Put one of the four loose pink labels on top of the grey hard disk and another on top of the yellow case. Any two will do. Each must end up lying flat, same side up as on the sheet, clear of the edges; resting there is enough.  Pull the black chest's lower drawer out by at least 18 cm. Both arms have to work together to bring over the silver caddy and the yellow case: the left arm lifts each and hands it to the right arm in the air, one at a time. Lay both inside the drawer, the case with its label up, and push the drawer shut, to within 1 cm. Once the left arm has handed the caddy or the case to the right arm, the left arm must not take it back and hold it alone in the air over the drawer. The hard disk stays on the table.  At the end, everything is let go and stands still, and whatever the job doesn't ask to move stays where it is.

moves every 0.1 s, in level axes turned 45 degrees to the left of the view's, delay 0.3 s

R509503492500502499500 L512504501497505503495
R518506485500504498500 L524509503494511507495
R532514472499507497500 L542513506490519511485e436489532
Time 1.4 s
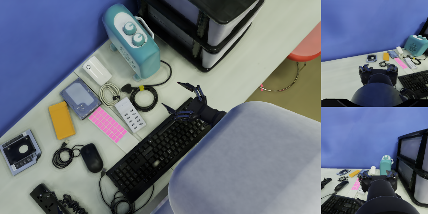C558 R549652298484526595599503516090e589593147 L417652299521557580597500475089e415612154

R540517465499508496500 L552517507487523514487e383447565
R547522459498509495500 L561518507486527515479
R550522458499510495500 L566527501483530518485e379378683
R554524460499511495500 L568530501481532520478e440345747
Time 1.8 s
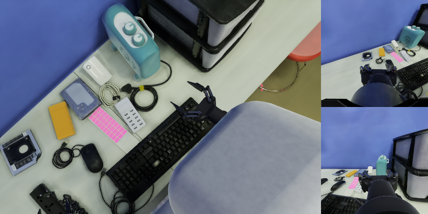C558 R558654292491524597600500510090e587586144 L427657301527567569591507458079e398606165

R557525464498511495500 L567533502480534523485e511348765
R559525472496514496500e496497498 L567537504479536527479e573370756
R561525478495516496500 L575540507478539529486e622402733
R559525487495516496500 L576538508480538527482e643433690
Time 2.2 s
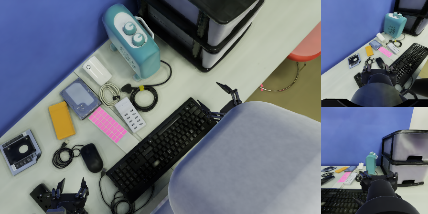C558 R577661277505524597600494496090e583577141 L449662303535581547571510431054e363572216

R561525493494517496500 L574535507482536523488e648460643
R561523498495517496500 L561529505487526516491e624481592
R561521500496517496500e509528509 L541523508494515510500e586495548
R562522503496516496500e514531513 L527530507498508507500
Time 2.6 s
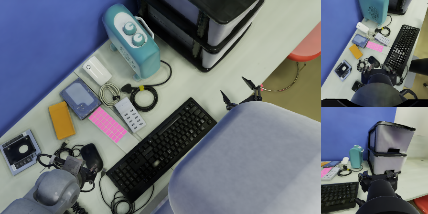C558 R602672269528530591596488475090e581579140 L467673305522596515538506408032e385543276

R559521508496514496500 L527538505499506507500
R554516512498512496500 L526544501499507507500e562529523
R547513515499510496500 L523545503499507507500e559530517
R535509513500507497500 L514535503499505506500
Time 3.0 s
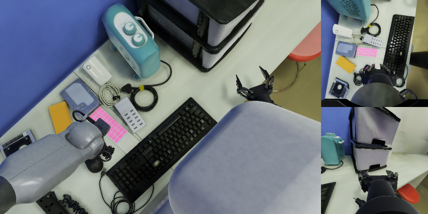C558 R623680268548535580588481456090e583588143 L483682307510599503517501401026e419540300

R524505511500504498500e511516512 L509525503500503504500
R512503505e509506507 L504512503
R504501503 L501504500
L498500501
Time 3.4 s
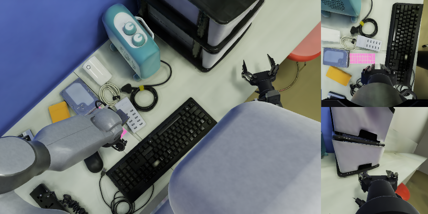C558 R643687272561534571579475444090e585601148 L492699306500600500508500400026e441552307

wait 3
L499502502
L499505503
L499506503
L500505501
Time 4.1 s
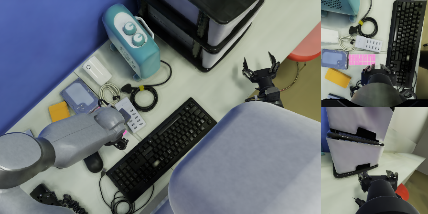C558 R645687273562534570578475443090e587602150 L493702307499600501506501400026e443555308

L502505500
L502507499
L501507498
L501505499
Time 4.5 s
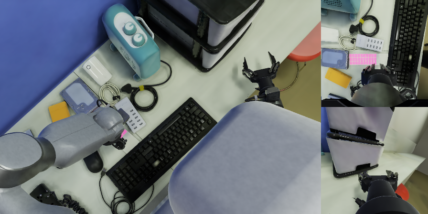C558 R645687273562534570578475443090e587602150 L492703308499600501507501400026e443556308

L502505500
L502506500
L501504499
L501504499
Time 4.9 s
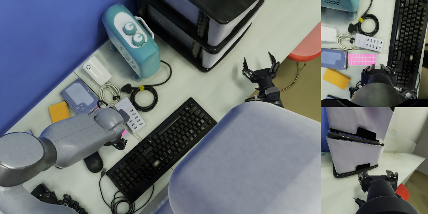C558 R645687273562534570578475443090e587602150 L492705308499600501507501400026e444557308

L502506500
L502505499
L501505499
L501506500
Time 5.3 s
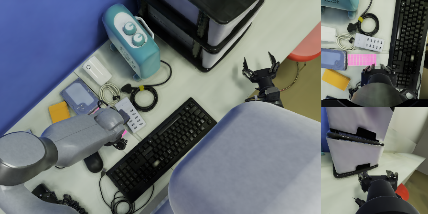C558 R645687273562534570578475443090e587602150 L492706308499600501507501400026e444559308

L501505499
L500500500
hold
L500500500
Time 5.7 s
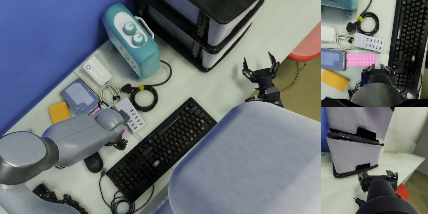C558 R645687273562534570578475443090e587602150 L492708308499600501507501400026e444560308

L500499500
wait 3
L501503499
L500505499
L500505499500500500491
L500504499500500500491
L500504499500500500487
L500504499500500500491
L500504499500500500491
L500504499499500500494
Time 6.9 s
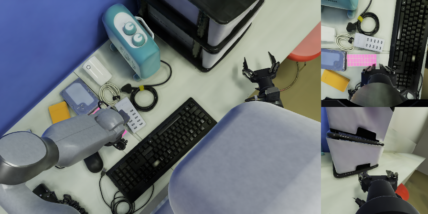C558 R645687273562534570578475443090e587602150 L492708308499600501507501400020e444560308

L500491499
L499479499
L501469508e491475497
L502467515
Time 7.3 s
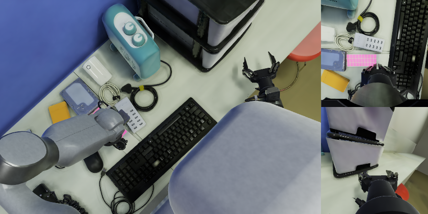C558 R645687273562534570578475443090e587602150 L493708308499600501507501400011e444560308

L504476536
L504486552
L505492566
L505493570
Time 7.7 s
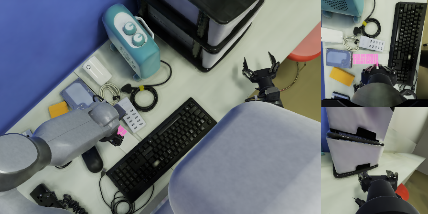C558 R645687273562534570578475443090e587602150 L493697312499600499506499400011e443552307

L505496571
L505500570e504532504
L506507560
L506512552
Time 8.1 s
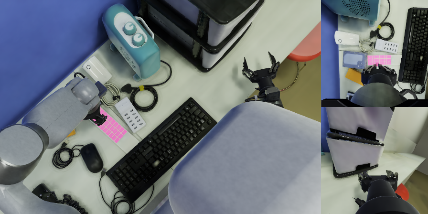C558 R645687273562534570578475443090e587602150 L494694336499600499506499400011e447552307

L505513535
L505510525
L504504512
L503501504
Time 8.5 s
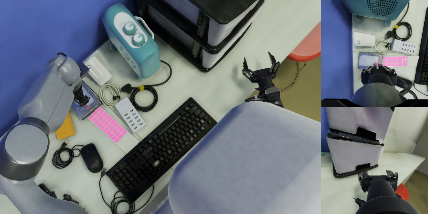C558 R645687273562534570578475443090e587602150 L495697357498600500505500400011e448567308

L502500499
hold
hold
R505506512 L502505499
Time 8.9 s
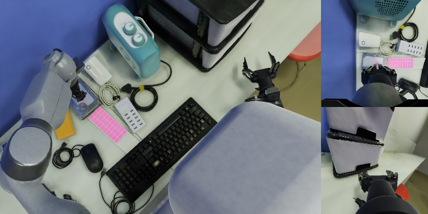C558 R645687273562534570578475443090e588603151 L496698362499600500506500400011e448575308

R509512523 L502510500
R514516537 L502512499
R517519543 L502511499
R519512542 L501506499500500500515
R520505536 L501503499500500500515
R521500529 L501488500501500500512
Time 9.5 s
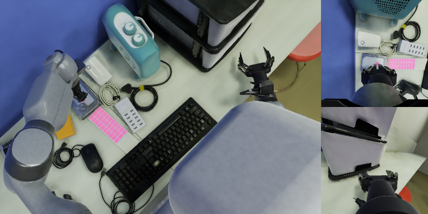C558 R649693282562535570578474443090e591610156 L496702362499600500506500400011e448578308

R522498525 L501476500
R521498515 L502473489
R521498507 L502478477
R515499494 L504490453e492460501
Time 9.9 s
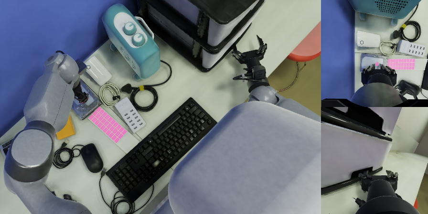C558 R657696294562535570578475443090e596618166 L496700362499600501507501400025e447577308

R509498486 L503497441
R504501473 L499503432
R503502463 L500503429
R504502449 L501505429
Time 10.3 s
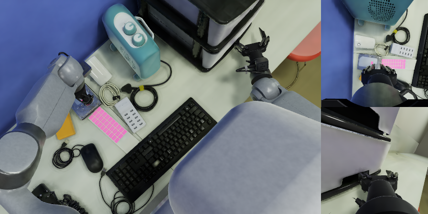C558 R663695297562534571578475443090e598619168 L498693354501600502509502400025e443567308

R505502441 L500508429
R506503435 L500519440
R507503434 L500528451
R507504435 L500526468
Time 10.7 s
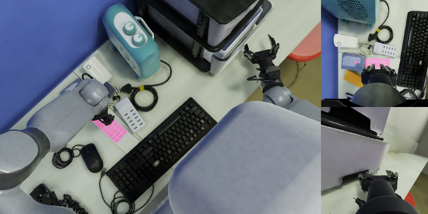C558 R664695285561533572579475444090e596613162 L499694329500600502508502400025e443555308

R507504436 L500520477e510510501
R507503445e480485483 L500510491e510500500
R506503454e480491486 L499504497
R506501464
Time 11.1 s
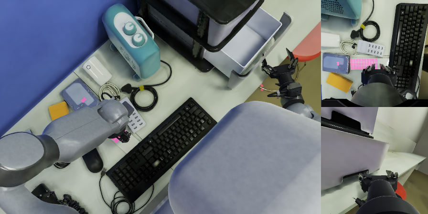C558 R665695261561533572579476444090e590602151 L499704309499600501507501400025e444561308

R505501468
R505501475
R504501480
R504501488e491501497
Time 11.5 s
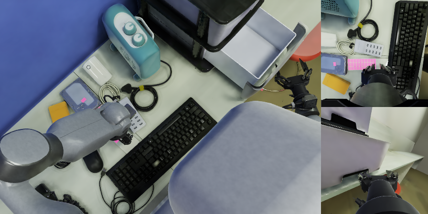C558 R666695246561534572579475444091e585597147 L499706308499600501507501400025e446561308

R503500492e492503498
R503500495
R503500497
R503500497
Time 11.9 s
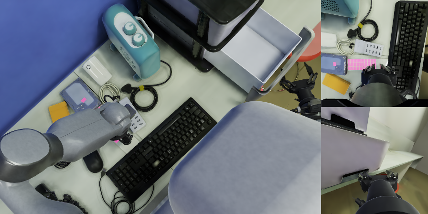C558 R666696241561534571579475444091e583596145 L499706308499600501507501400025e446561308

R503499497
R502499498
R502499498
hold
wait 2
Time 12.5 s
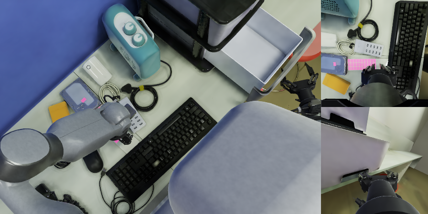C558 R667696240562534571579475444091e582597145 L499706308499600501507501400025e446561308

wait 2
L499503500
L498506500
L498508500500500499500
L498508499
L498505500500499500492
L498503500500499500492
L498503500500500500488
L498503500499500500492
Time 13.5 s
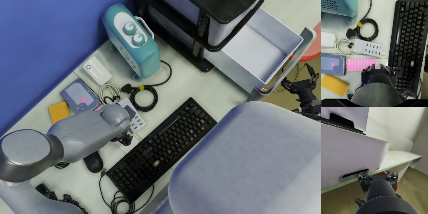C558 R667696240562534571578475443091e582596145 L499708308500600501506501400025e446562308

L498503500499500500491
L498502500500500501494
L498488500
L498474500
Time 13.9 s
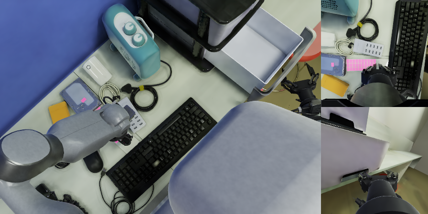C558 R667696240562534571578475443091e582596145 L499708308500600500507500400012e446562308

L494467511
L488469521
L476480542
L469490556e489484497
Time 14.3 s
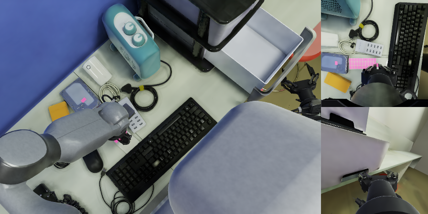C558 R667696240562534571578475443091e582596145 L498702308500600500507500400011e445558308

L463494566
L463494568
L463497568
L463500567
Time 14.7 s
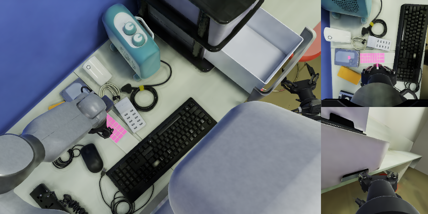C558 R667696240562534571578475443091e582596145 L489695324500600499506499400011e441550307

L466509560e489528503
L469516554e490538504
L480517537
L487512527
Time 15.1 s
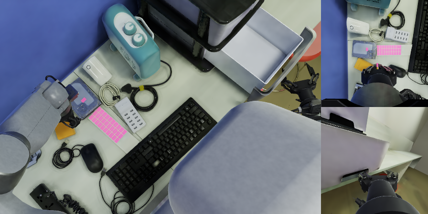C558 R667696240562534571578475443091e582596145 L476694349499600500505500400011e439552307

L493505514
L496502505e495507500
Le495504500
L500502499
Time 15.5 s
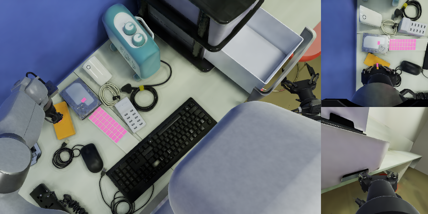C558 R667696240562534571578475443091e582596145 L468699362500600500507500400011e438562308

L499501499
L499501499
hold
hold
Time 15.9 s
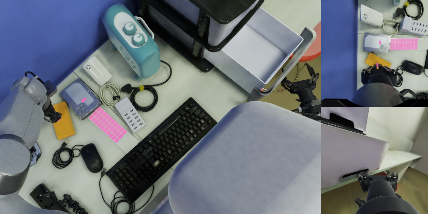C558 R667696240562534571578475443091e582596145 L468699364500600501506501400011e437564308

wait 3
L499505500
L500510499
L500512498
L501511500e494513499
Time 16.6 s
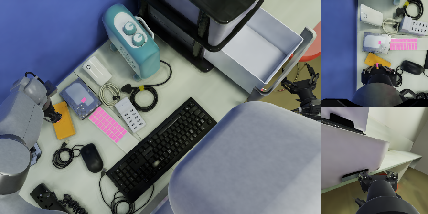C558 R667696240562534571578475443091e582596145 L468700363499600500507501400011e437564308

L502506501501500499515e494509499
L502502499500499499515
L500500500500500500512
L501500498
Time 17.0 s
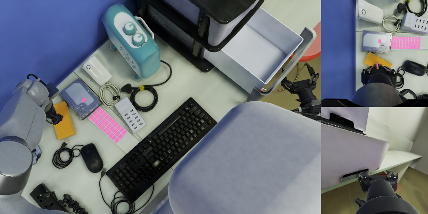C558 R667696240562534571578475443091e582596145 L467704363499600501507501400012e436568308

L501500498
L501500498
hold
L501489499
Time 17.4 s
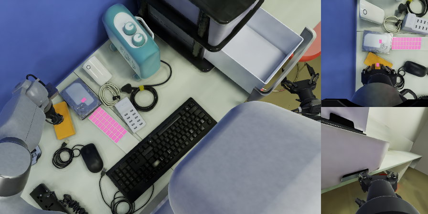C558 R667696240562534571578475443091e582596145 L467704364500600501507501400025e435568308

L501477499
L489471498500502497500
L477472495500503494500
L457480488499506490500e441482484
L447486483499508487500e432489477
L440492483498507485500
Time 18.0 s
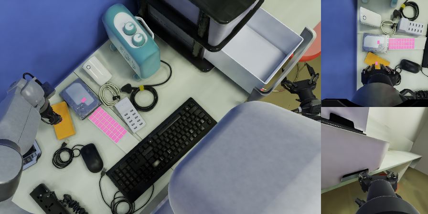C558 R667696240562534571578475443091e582596145 L465696362503600500505500400025e430562306

L441493486499509485500
L438500497499509486520
L433505505499508486520
L439509511500506488526
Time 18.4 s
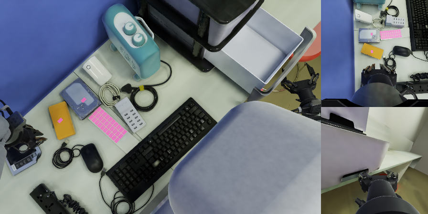C558 R667696240562534571578475443091e582596145 L445691355522598496492498400025e407558298

L443509512501504490516
L460506512501503493515
L469505510501501496508
L485501508
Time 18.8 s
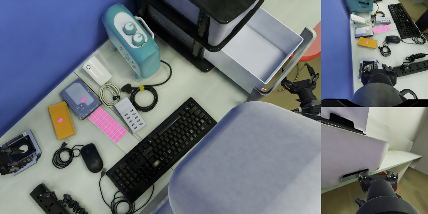C558 R667696240562534571578475443091e582596145 L423693355540591490479498402051e397568293

L494500505
L500499503
L500499502
L500499503
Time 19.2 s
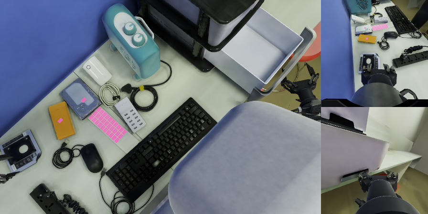C558 R667696240562534571578475443091e582596145 L413695357545589489477500403062e398578293

L500499503
hold
hold
hold
R490500503 L506510498
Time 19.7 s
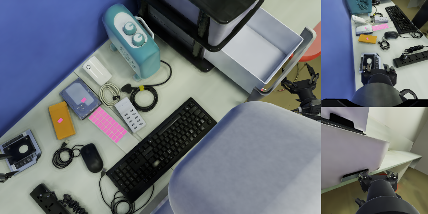C558 R667696240562534571578475443091e582596145 L413694357545589489477500403062e398578293

R480501506501499500500 L512521495
R473500495 L514526492
R472500482 L511525492
R474495472498499502500 L507520495
R475492470498498502500 L505516498
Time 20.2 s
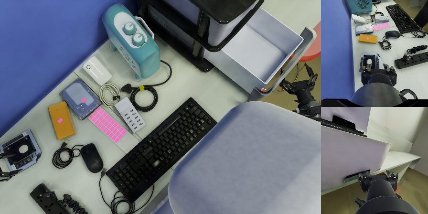C558 R664694240563533571578474443091e580596144 L416699357546588490477501403062e399580293

R479478481495494506500 L502508499500500501460
R481468491492490511500 L500503500500500500460
R483448502491484514500 L498500500500500500460
R481440504489481516500 L499500501500500500463
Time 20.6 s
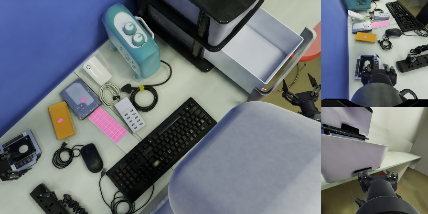C558 R656690231561535572580476444091e576585140 L419706355546588489477500403057e402585294

R478438505487480516500 L500487499500500500463
R474442505487480516500e513405533 L500474497500500500463
R468454506487480510500e502427531 L508457492
R465463507488481504500 L517449485
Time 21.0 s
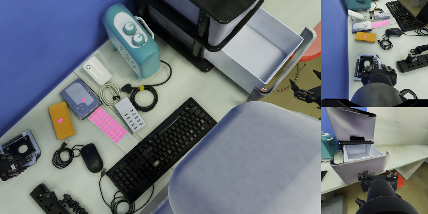C558 R650670231537553576592489463091e583552142 L420706355546588489476500403038e401583293

R449474513488479501500 L535449475500503499490
R440479517488476498500 L545454469500505499490
R435484526490473499500 L551457464499505499490e482463480
R438487532491472500500 L550458466499504499490e484469480
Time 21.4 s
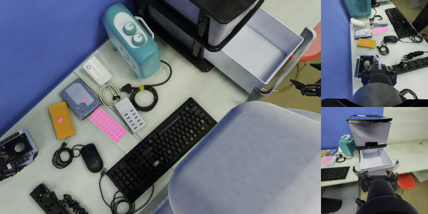C558 R639653234512567573599496487091e586525152 L421692353545589490478501403038e394569291

R442492540493470501500 L552459467499504498490
R444494544494469501500 L553461468500505499490
R446495546494469501500 L555465469500505499490
R445495547495469502500 L557468469500505499490
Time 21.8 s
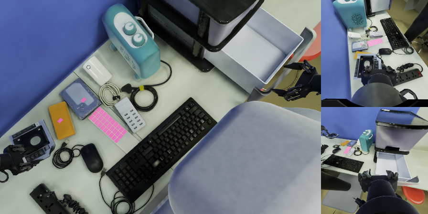C558 R615645247487577563596494527091e586511164 L441673339544589487473500404038e387551283

R446494549495468502500 L559473469500505500490
R447493549495467502500 L561476470500505500490
R451490552494475497479 L563481471500505499490e516494512
R456489554494484491479 L563484472500505499490e520498516
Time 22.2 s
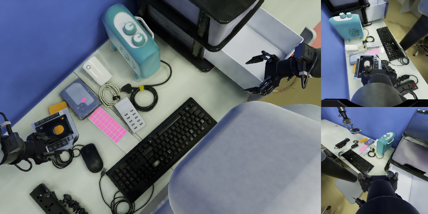C558 R598642263466581549580497560091e598509174 L459662329544589485468500405038e387543281

R459486549495488489466 L564487472500505499490
R463486545495490490478 L564488472500505500490
R472490533496492493479e529522545 L562489472499505500490
R479493524498494496489 L562489472500505500490
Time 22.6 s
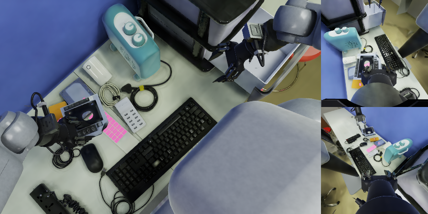C558 R580638286461588527556500583069e617517192 L487653318543589483463501407038e396538286

R490499509498497498494 L561491470500504500490
R494501501e493485512 L560491466500504500490e539506519
R499502496e487476508 L557494462500504500490e539508517
R505504495 L556494459499504499490
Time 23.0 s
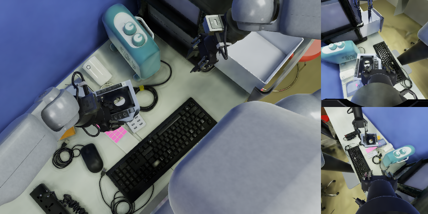C558 R571634299468593521549498587045e627523206 L513648307542589481458501409038e411537295

R504503496 L549496460499503499490
R502502497e490485505 L544497465500502500490
R500501498e487480506 L531498474
R504502497 L522498481
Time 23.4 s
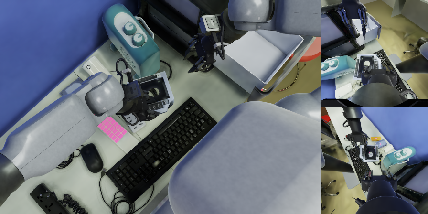C558 R570634299468593520548498588045e625518210 L535646292541589479454500411038e427539302

L510499494e512494499
L504499498e507492498
L500500503
L500500502
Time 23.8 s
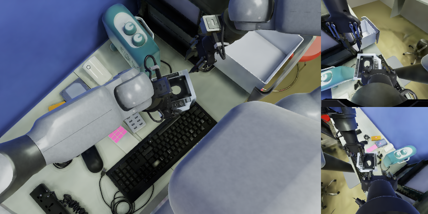C558 R570634299468593519548499587045e622515211 L547645282541589478452500412038e437541304

hold
hold
hold
hold
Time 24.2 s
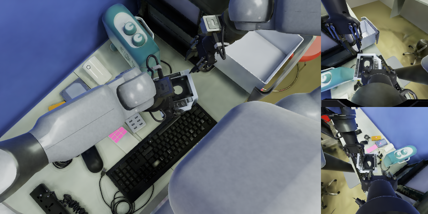C558 R570634298468593519548499588045e622514211 L547645282541589478452500412038e439539304

R493509502
R487518504500499501500
R482521502
R484520502499498501500e504504528
R488517501e499497526
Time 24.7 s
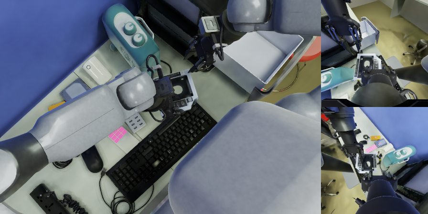C558 R569636299468593520548498587045e623515213 L547645282541589478452500412038e439539304

R494516498
R497510498499500500460
R498504499499500500460
R499501500499500500466
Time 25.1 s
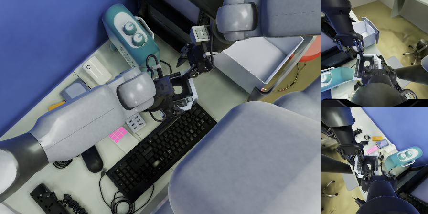C558 R564643301467592519547499588045e625517222 L547645282541589478452500412038e439539304

R499500499499500501483
R499500499500500501483
R499500499500500500483
hold
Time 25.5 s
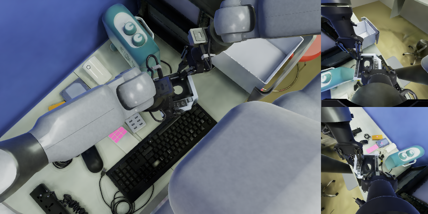C558 R564645301467593518547499588018e625518224 L547645282541589478452500412038e439539304

hold
hold
hold
L500500501500501500525
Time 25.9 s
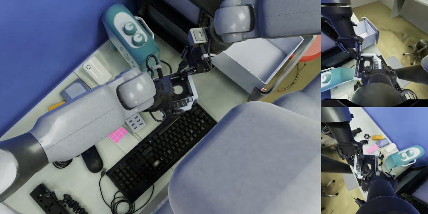C558 R564645301467593518547499588018e625518224 L547645282541589478452500412038e439539304

L500500501500501500525
L500500501500500500522
R501500502 L500500498500500500507
R501500502 L499500498
R501500502 L499500497
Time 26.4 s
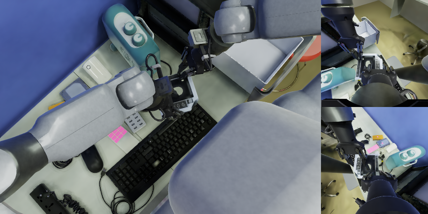C558 R563645300467593518547500588018e626518224 L547645283541589478452501412058e439539304

R502499502
R501499501 L495489502
L490478505
R509500490499501501490 L486476511500498499500
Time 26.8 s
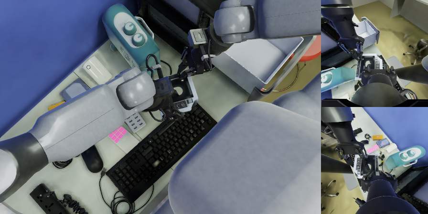C558 R563645300467593518547500588018e626518224 L547645283541589478452501412062e438538303

R518501479499503502490e486480481 L484482513500497499500
R532502464498506502490e477472468 L477498519501489497506e471489489
R541502454496507502490 L472510525502483496506e463495489
R551501453496511502490 L459522530501478496510
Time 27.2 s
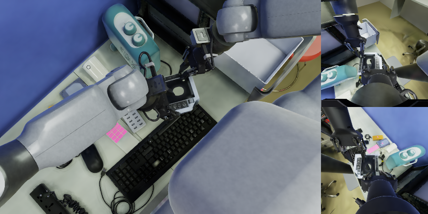C558 R565645298465592518548501588018e624516221 L543638285541588478453500412062e432535301

R557502455497514501490 L457526533501475495507
R564502461499523498490 L453531534500474494511e451517485
R566502465500532495490 L455530532500475494507e457516483
R568502470501535494490e474491464 L453531535501473495511
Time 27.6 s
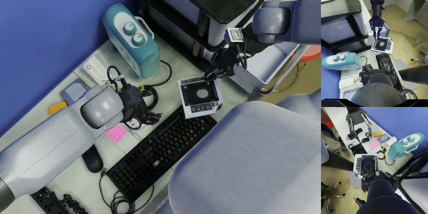C558 R579646282463591518556507582018e614506209 L531642298551586494478506403070e417535297

R567502473501534495490e482498468 L455532534501473494507
R568503484501528497490 L455534531500474494509
R570505490500523498490 L454534532500474494506
R571508499500519500490 L455536533501475494500
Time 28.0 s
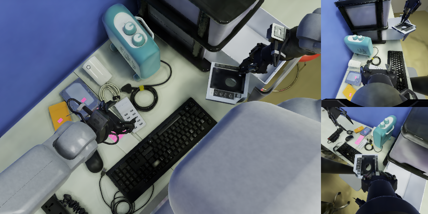C558 R605647269478593531585503552018e604501197 L512654314557581517517509402082e398544290

R570511504500517501490e526523499 L454538534501476495500
R559519506500514500490e530528500 L454539533501476495500
R547525508501512500490 L453539533501476495500
R524544508501507500490 L452541531501476496500
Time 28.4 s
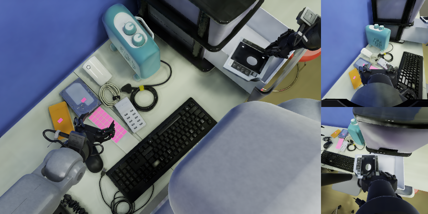C558 R633649266491593536598501522018e607504194 L495667328554575538551507414089e386557283

R511559508500502498490 L452542532501476496500
R495565520 L458537528501479496500
R492561534e538555522 L461533526501481496500
R490554546e534558522 L472524520501486497500
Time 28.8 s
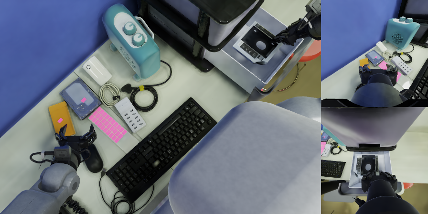C558 R651661269499593538600498508018e619516197 L477682341543570556577504436089e381568279

R490549552501498503490 L479517514500490499500e509504509
R491541543501498503490 L491507507500495499500e510494512
R494536531 L497502503
R495527515 L498501501
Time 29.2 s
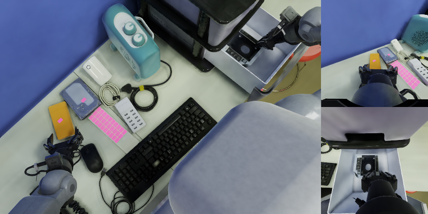C558 R650682278499593536600498507018e632533204 L464692349533568566589500455089e381577278

R496519506
R499510500500500500523 Le505494506
R500504499500500500523 Le505494506
R500503497500500500520
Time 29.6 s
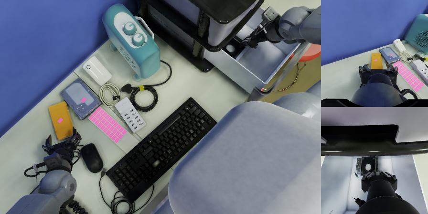C558 R648695291497593537600500509018e638548213 L462694351531567567591499458089e384576281

R500501499500500500506
R500501498
R500501498
hold
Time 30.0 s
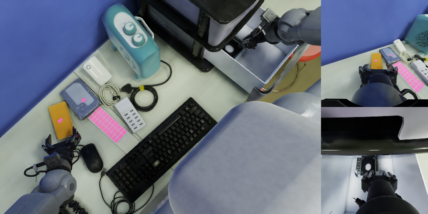C558 R648697292496592538600500509039e638549214 L462694351531567567591499458089e385574282

hold
hold
hold
hold
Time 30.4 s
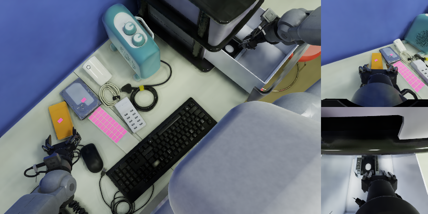C558 R648697292497593538600500509039e638549214 L462694351531567567591499459089e385575283

R500492497 L503511508
R500484495 L505521515
R499473492 L505526518501500501500
R498465491501500499500 L504525518e526511519
R495459484500501498500 L504520514e525506519
R492456479500502497500 L502515511
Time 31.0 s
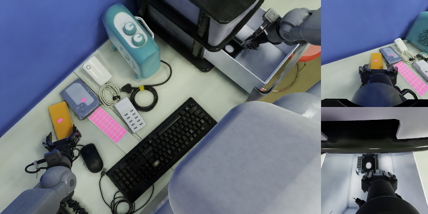C558 R648694289496593536600500509039e637546212 L464699355531567567591499458089e389577286

R490455477501502497500 L499508507500500501460
R490454476501502497500e473465463 L500504501499500501460
R491453478499497498500e471467465 L500501499500500500460e509493508
R492451482498493498500 L499501499500499500460e511492509
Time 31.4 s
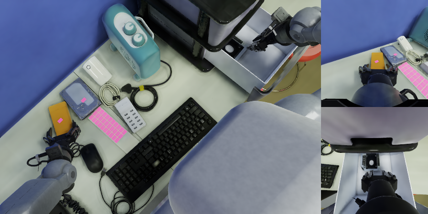C558 R645682282499593535600499508039e633535205 L466706360531567568591500458089e396580291

R495453489496488499500 L499488497500500501460
R494458492495484500500 L499476496499500501460
R495468497496485499500 L508458491500502500490
R494477497497489499500 L516448485501505499490
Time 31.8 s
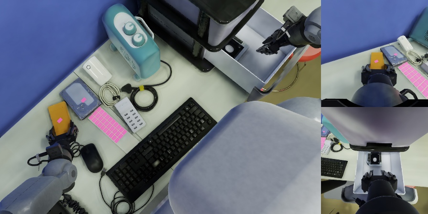C558 R639664272498595532599498514039e621521193 L466706360530567568591500459070e399578293

R489484498498489500500 L530448474500510499490
R486487498499488499500 L537453467500513499490
R477488498499484499500e491494493 L542455463500514499490
R467488497499481500500e490494492 L540457463499514500490
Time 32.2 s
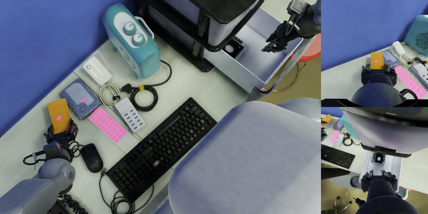C558 R636653269492596525594500533039e615513192 L469690356533567566589501454070e395566291

R462488500500480500500 L541459462500514500490
R462489501500481499500 L543461460500514499490e500479496
R465491502500482499508 L545467455499516499490e502484498
R468493503500483500508 L546468456500516499490
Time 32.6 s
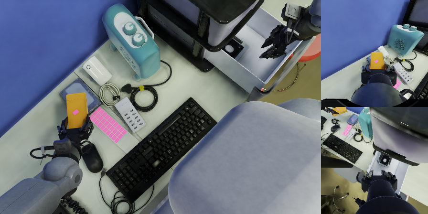C558 R626649267487597520584500554039e612510191 L485673343545568558578501438070e393554289

R465492506500481500522 L546474454500517500490
R460491509500478499518 L547477451499519500490
R459491512500477499528 L546483450499519499490
R459492513500477500519e512508508 L546485451500518499490e522497513
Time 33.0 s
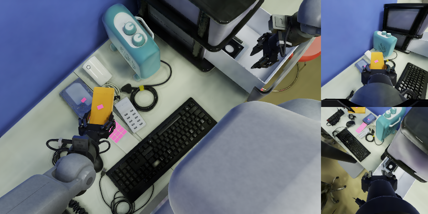C558 R613646267483597516569500573048e610508191 L503660326557568547563501422070e395547289

R468493512500480500521e513509508 L546488449499518500490e526500515
R475494511500484500512 L548488448499518500490
R481495510500487500508 L551489454499518500490
R482495509501489500500 L554491458499517500490
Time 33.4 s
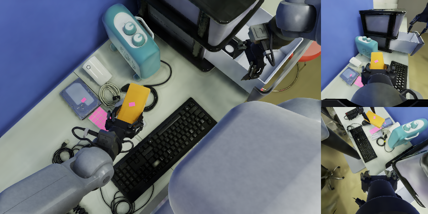C558 R598643271480598509544500590079e612509194 L521653308567568531540501409070e405544294

R479493512501486500500 L558493470500513499490e545514519
R475491516500482499500 L562496477499511500490e545524518
R477491519501481499500 L558497484499508500490
R480491519501482500500 L555496490500507499490
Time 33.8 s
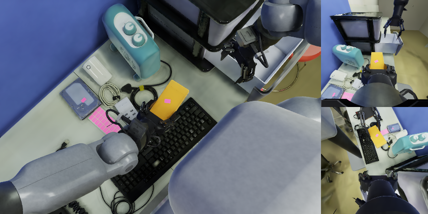C558 R591641274479598506528500596088e616511198 L543648290572568513517501401070e420544301

R486493514500487500500 L538500493499505499490e525524507
R489495511501491500500 L526501496499503500490e511529505
R494498505501495500500 L512502498
R498499503 L506499498
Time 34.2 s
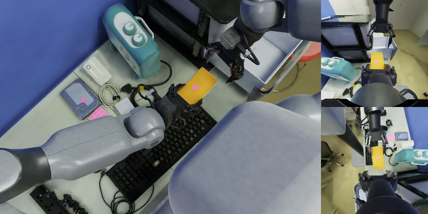C558 R583638280479598501504500600088e621514205 L565647283574568504504501400070e436551306

L501502497
R500498501 L500502497
L500502497
L500502497
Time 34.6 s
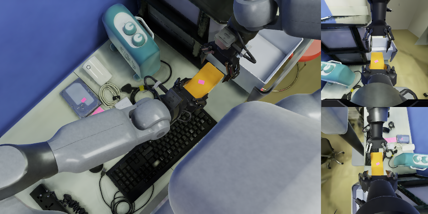C558 R581637282479598500499500600088e622516208 L569646283574568502503501400070e438558308

L500502498
hold
hold
hold
hold
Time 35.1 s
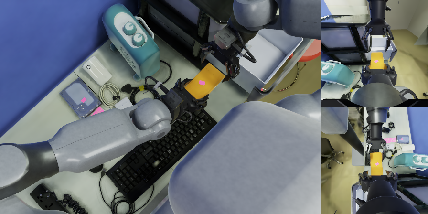C558 R581637282479598500498500600088e623516208 L569647283573568502502500400070e439558308

R498510499
R496519498
R493523496
R493522496
R494518496
R495516496
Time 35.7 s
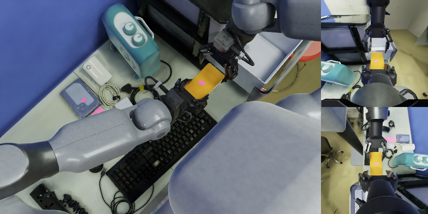C558 R581640283480598501498499600088e623517209 L569647283573568502502500400070e439557308

R497509498499500501460
R498504498499500501460
R500502499500500500460
R500501499500500500460
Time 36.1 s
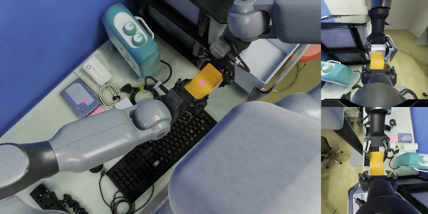C558 R579647282480598500498499600084e626520213 L569647283573568502502500400070e439557308

R500501499500500500460
R500501499500500500460
hold
hold
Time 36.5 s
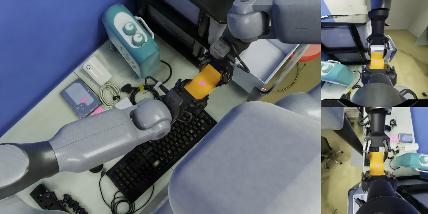C558 R578648282479598500498499600070e627520213 L569647282573568502502500400070e439557308

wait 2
L500499500500500500521
L500499500500500500521
L500499500500500500518
L499502500500500500506
L499502499
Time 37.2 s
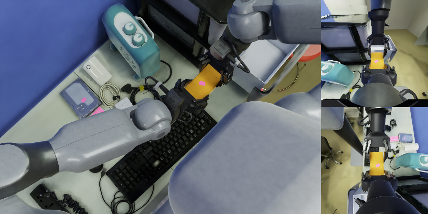C558 R578648281479598500498499600070e626520213 L570647282573568502502500400077e439557308

L499502499
hold
L490492499
L480483499
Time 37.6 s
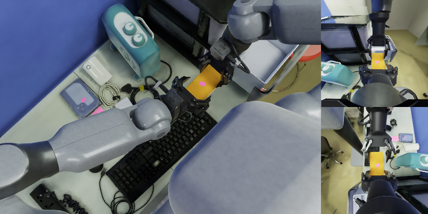C558 R579648281479598500498499600070e626520213 L570647283574568502502500400089e438557307

R510499492 L464476502e453492491
R520499483500499500490 L452474502500500500500e441490485
R540500480 L442484508500497500500
R553500480499499499490 L438494511500496500500
R567501485 L434503514499495500500
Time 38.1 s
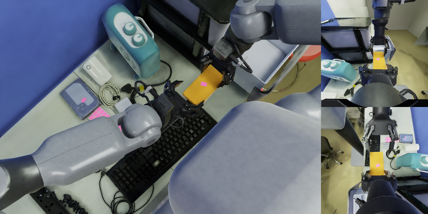C558 R580648279478598500497499600070e625518211 L559640284574568502503500400089e426554304

R572503488 L435502515500495500500
R573504490500501499490 L435503515500494501500
R572504491e506510493 L436502515500494500500
R572507492500500499490e512517497 L436502516499495500500
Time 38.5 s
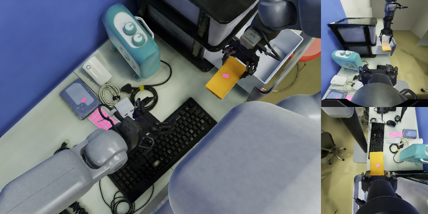C558 R600648272478598499494500600070e620513205 L534638290574567507509500400089e399551292

R570510495 L436502517499494500500
R558525498500497499490 L442502517500494500500
R549538502499495499490 L448502516500495500500
R523555500499498501490e527544514 L463501513500496500500
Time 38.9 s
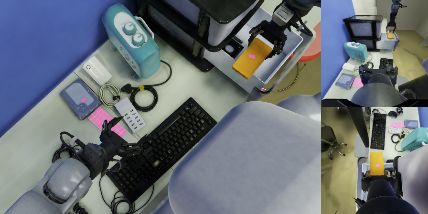C558 R628650269479598499492499600070e622517204 L507639297573568512516500401089e376550270

R508565497e524544512 L474501511501497500500
R494560496500502502490 L488500504
R494550497 L495500503
R496542497
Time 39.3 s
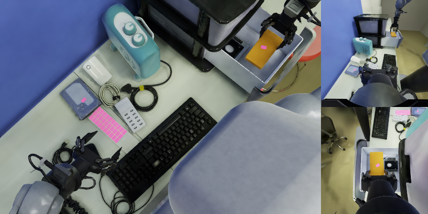C558 R646665269481598498489500599070e630529208 L489640302572568516522500402089e365554251

R497539497
R497538497
R498538497
R498529497
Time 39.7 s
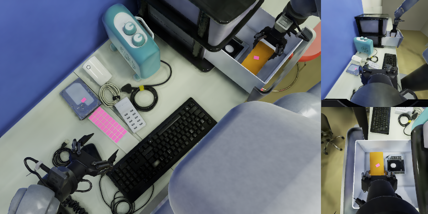C558 R644684268480598499491499600070e636540213 L487640302572568517522500403089e364554248

R498520498
R499510499499500501514
R499505499500500500510
R499503498500500500508
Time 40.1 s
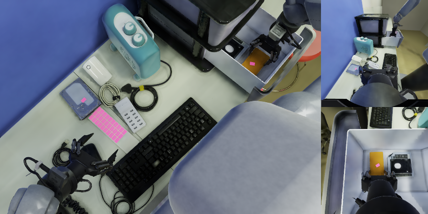C558 R644696268480598498491500600070e638548217 L487640303572568517522500403089e364554248

R498502497
R500501497
R500501497
R500501498
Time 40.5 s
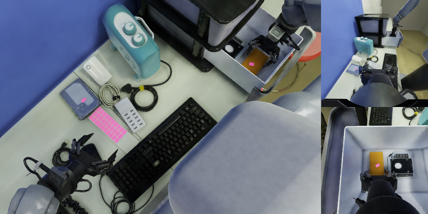C558 R644698268479598499491499600079e639549218 L487640303572568517522500403089e364554248

hold
hold
hold
hold
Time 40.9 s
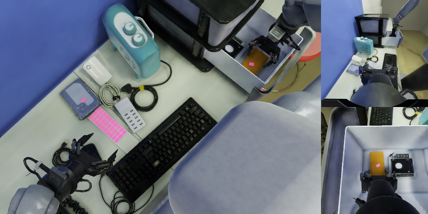C558 R644698268479598499491500600079e638549218 L487640303572568517522500403089e364554248

R500487500500498500500
R500473500500495500500
R501456502500493500500
R502447503500491501500
R502453505501495500500
R503463505502499500500
R499465503503509502500e490483479
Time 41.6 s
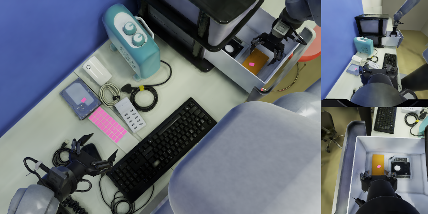C558 R643687266478597495483501598079e637543215 L487640303572568517522500403089e364554248

R499461503503519502500e487479474
R499453501504528503500
R498447499504533504500
R502456489504531504495
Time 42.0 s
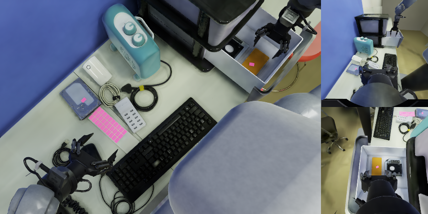C558 R642672268475597498489499599079e633534208 L487640303572568517522500403089e364554248

R502467483504527503495
R503481466504529505475
R503488454505532506477e468484458
R506496440505535507461e466490454
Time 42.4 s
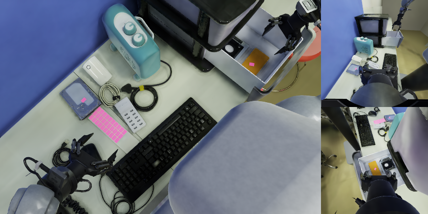C558 R641655266472595515531494595077e624523197 L487640303572568517522500403089e364554248

R505498439506536508473
R505504448505532507467
R503509460504527506480
R501515475504522504486
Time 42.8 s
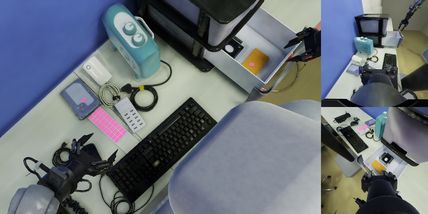C558 R642651252473591532565493576047e614516184 L487640303572568517522500403089e364554248

R500519483504519503495
R498531493505522504500
R499543499506525505500
R495538504505520505500e507531481
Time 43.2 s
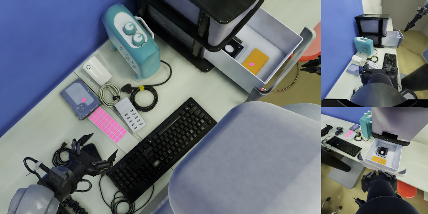C558 R644655235482587546590495544014e606516174 L487640303572568517522500403089e364554248

R494527508504514504500e504525485
R496515516503507501500
R496510519
R496504523
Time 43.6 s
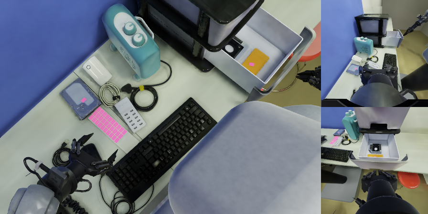C558 R644668232493583555599498515013e608526168 L487640303572568517522500403089e364554248

R497501523
R497500527
R497499531
R495498545
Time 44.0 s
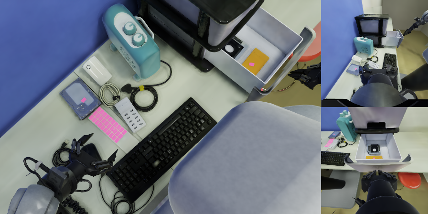C558 R643673239496582557600499508013e610530167 L487640303572568517522500403089e364554248

R494498554
R492497561
R491497562e519520512
R491497563e520523512
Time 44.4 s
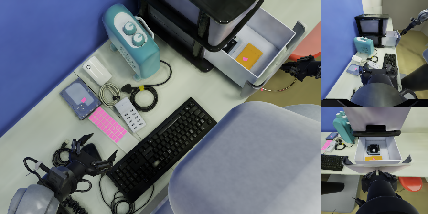C558 R643674250497583556600499507013e614532170 L487640303572568517522500403089e364554248

R491496564
R492496557
R492497549
R494498538
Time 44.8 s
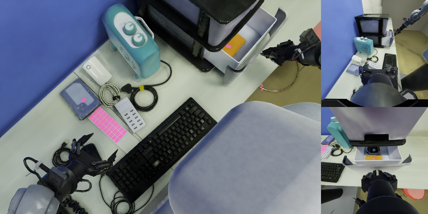C558 R642674271497583555600499507013e621539175 L487640303572568517522500403089e364554248

R495497533
R496497527
R497497523
R498498518
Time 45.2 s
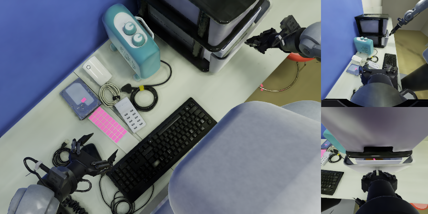C558 R640674287497583556600499508013e627545182 L487640303572568517522500403089e364554248

R498498516
R498497510
R499496508
R500494496
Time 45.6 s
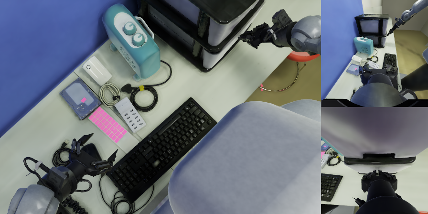C558 R639674294496582556600499508013e630547185 L487640303572568517522500403089e364554248

R500493485
R501495479502500500504e488495480
R502500476502501500500e489497481
R501503475509503501529
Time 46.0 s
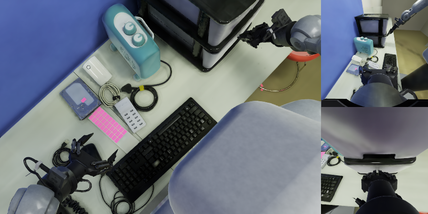C558 R639673294496582557600499509012e629547184 L487640303572568517522500403089e364554248

R499506471514504501527
R499513459516505502540
R500514457518505502538
R501514463513504502540
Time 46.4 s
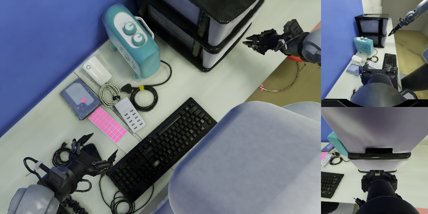C558 R639672286496576565600498508030e625546177 L487640303572568517522500403089e364554248

R500511474509504501526
R500504490505502500513e491515484
R500503495e493509489
R502498502
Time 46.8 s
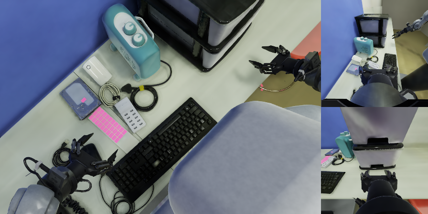C558 R638676272498561579600499503076e621550170 L487640303572568517522500403089e364554248

R501499501
hold
hold
hold
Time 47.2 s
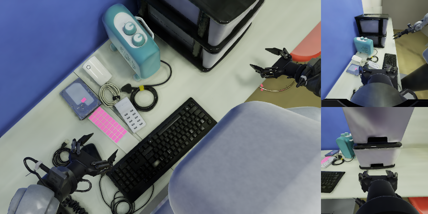C558 R638678270500558582600499501088e619554166 L487640303572568517522500403089e364554248

hold
hold
hold
hold
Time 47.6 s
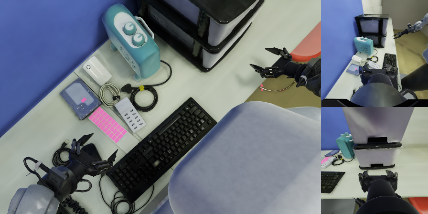C558 R638677270500557582600499501088e619554166 L487640303572568517522500403089e364554248

hold
hold
hold
hold
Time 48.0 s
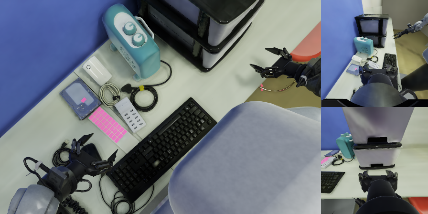C558 R638677270500557582600499501088e619554166 L487640303572568517522500403089e364554248

hold
hold
hold
hold
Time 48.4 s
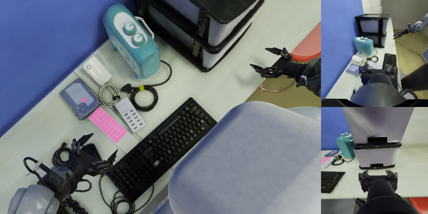C558 R638677270500557582600499501088e619554166 L487640303572568517522500403089e364554248

done
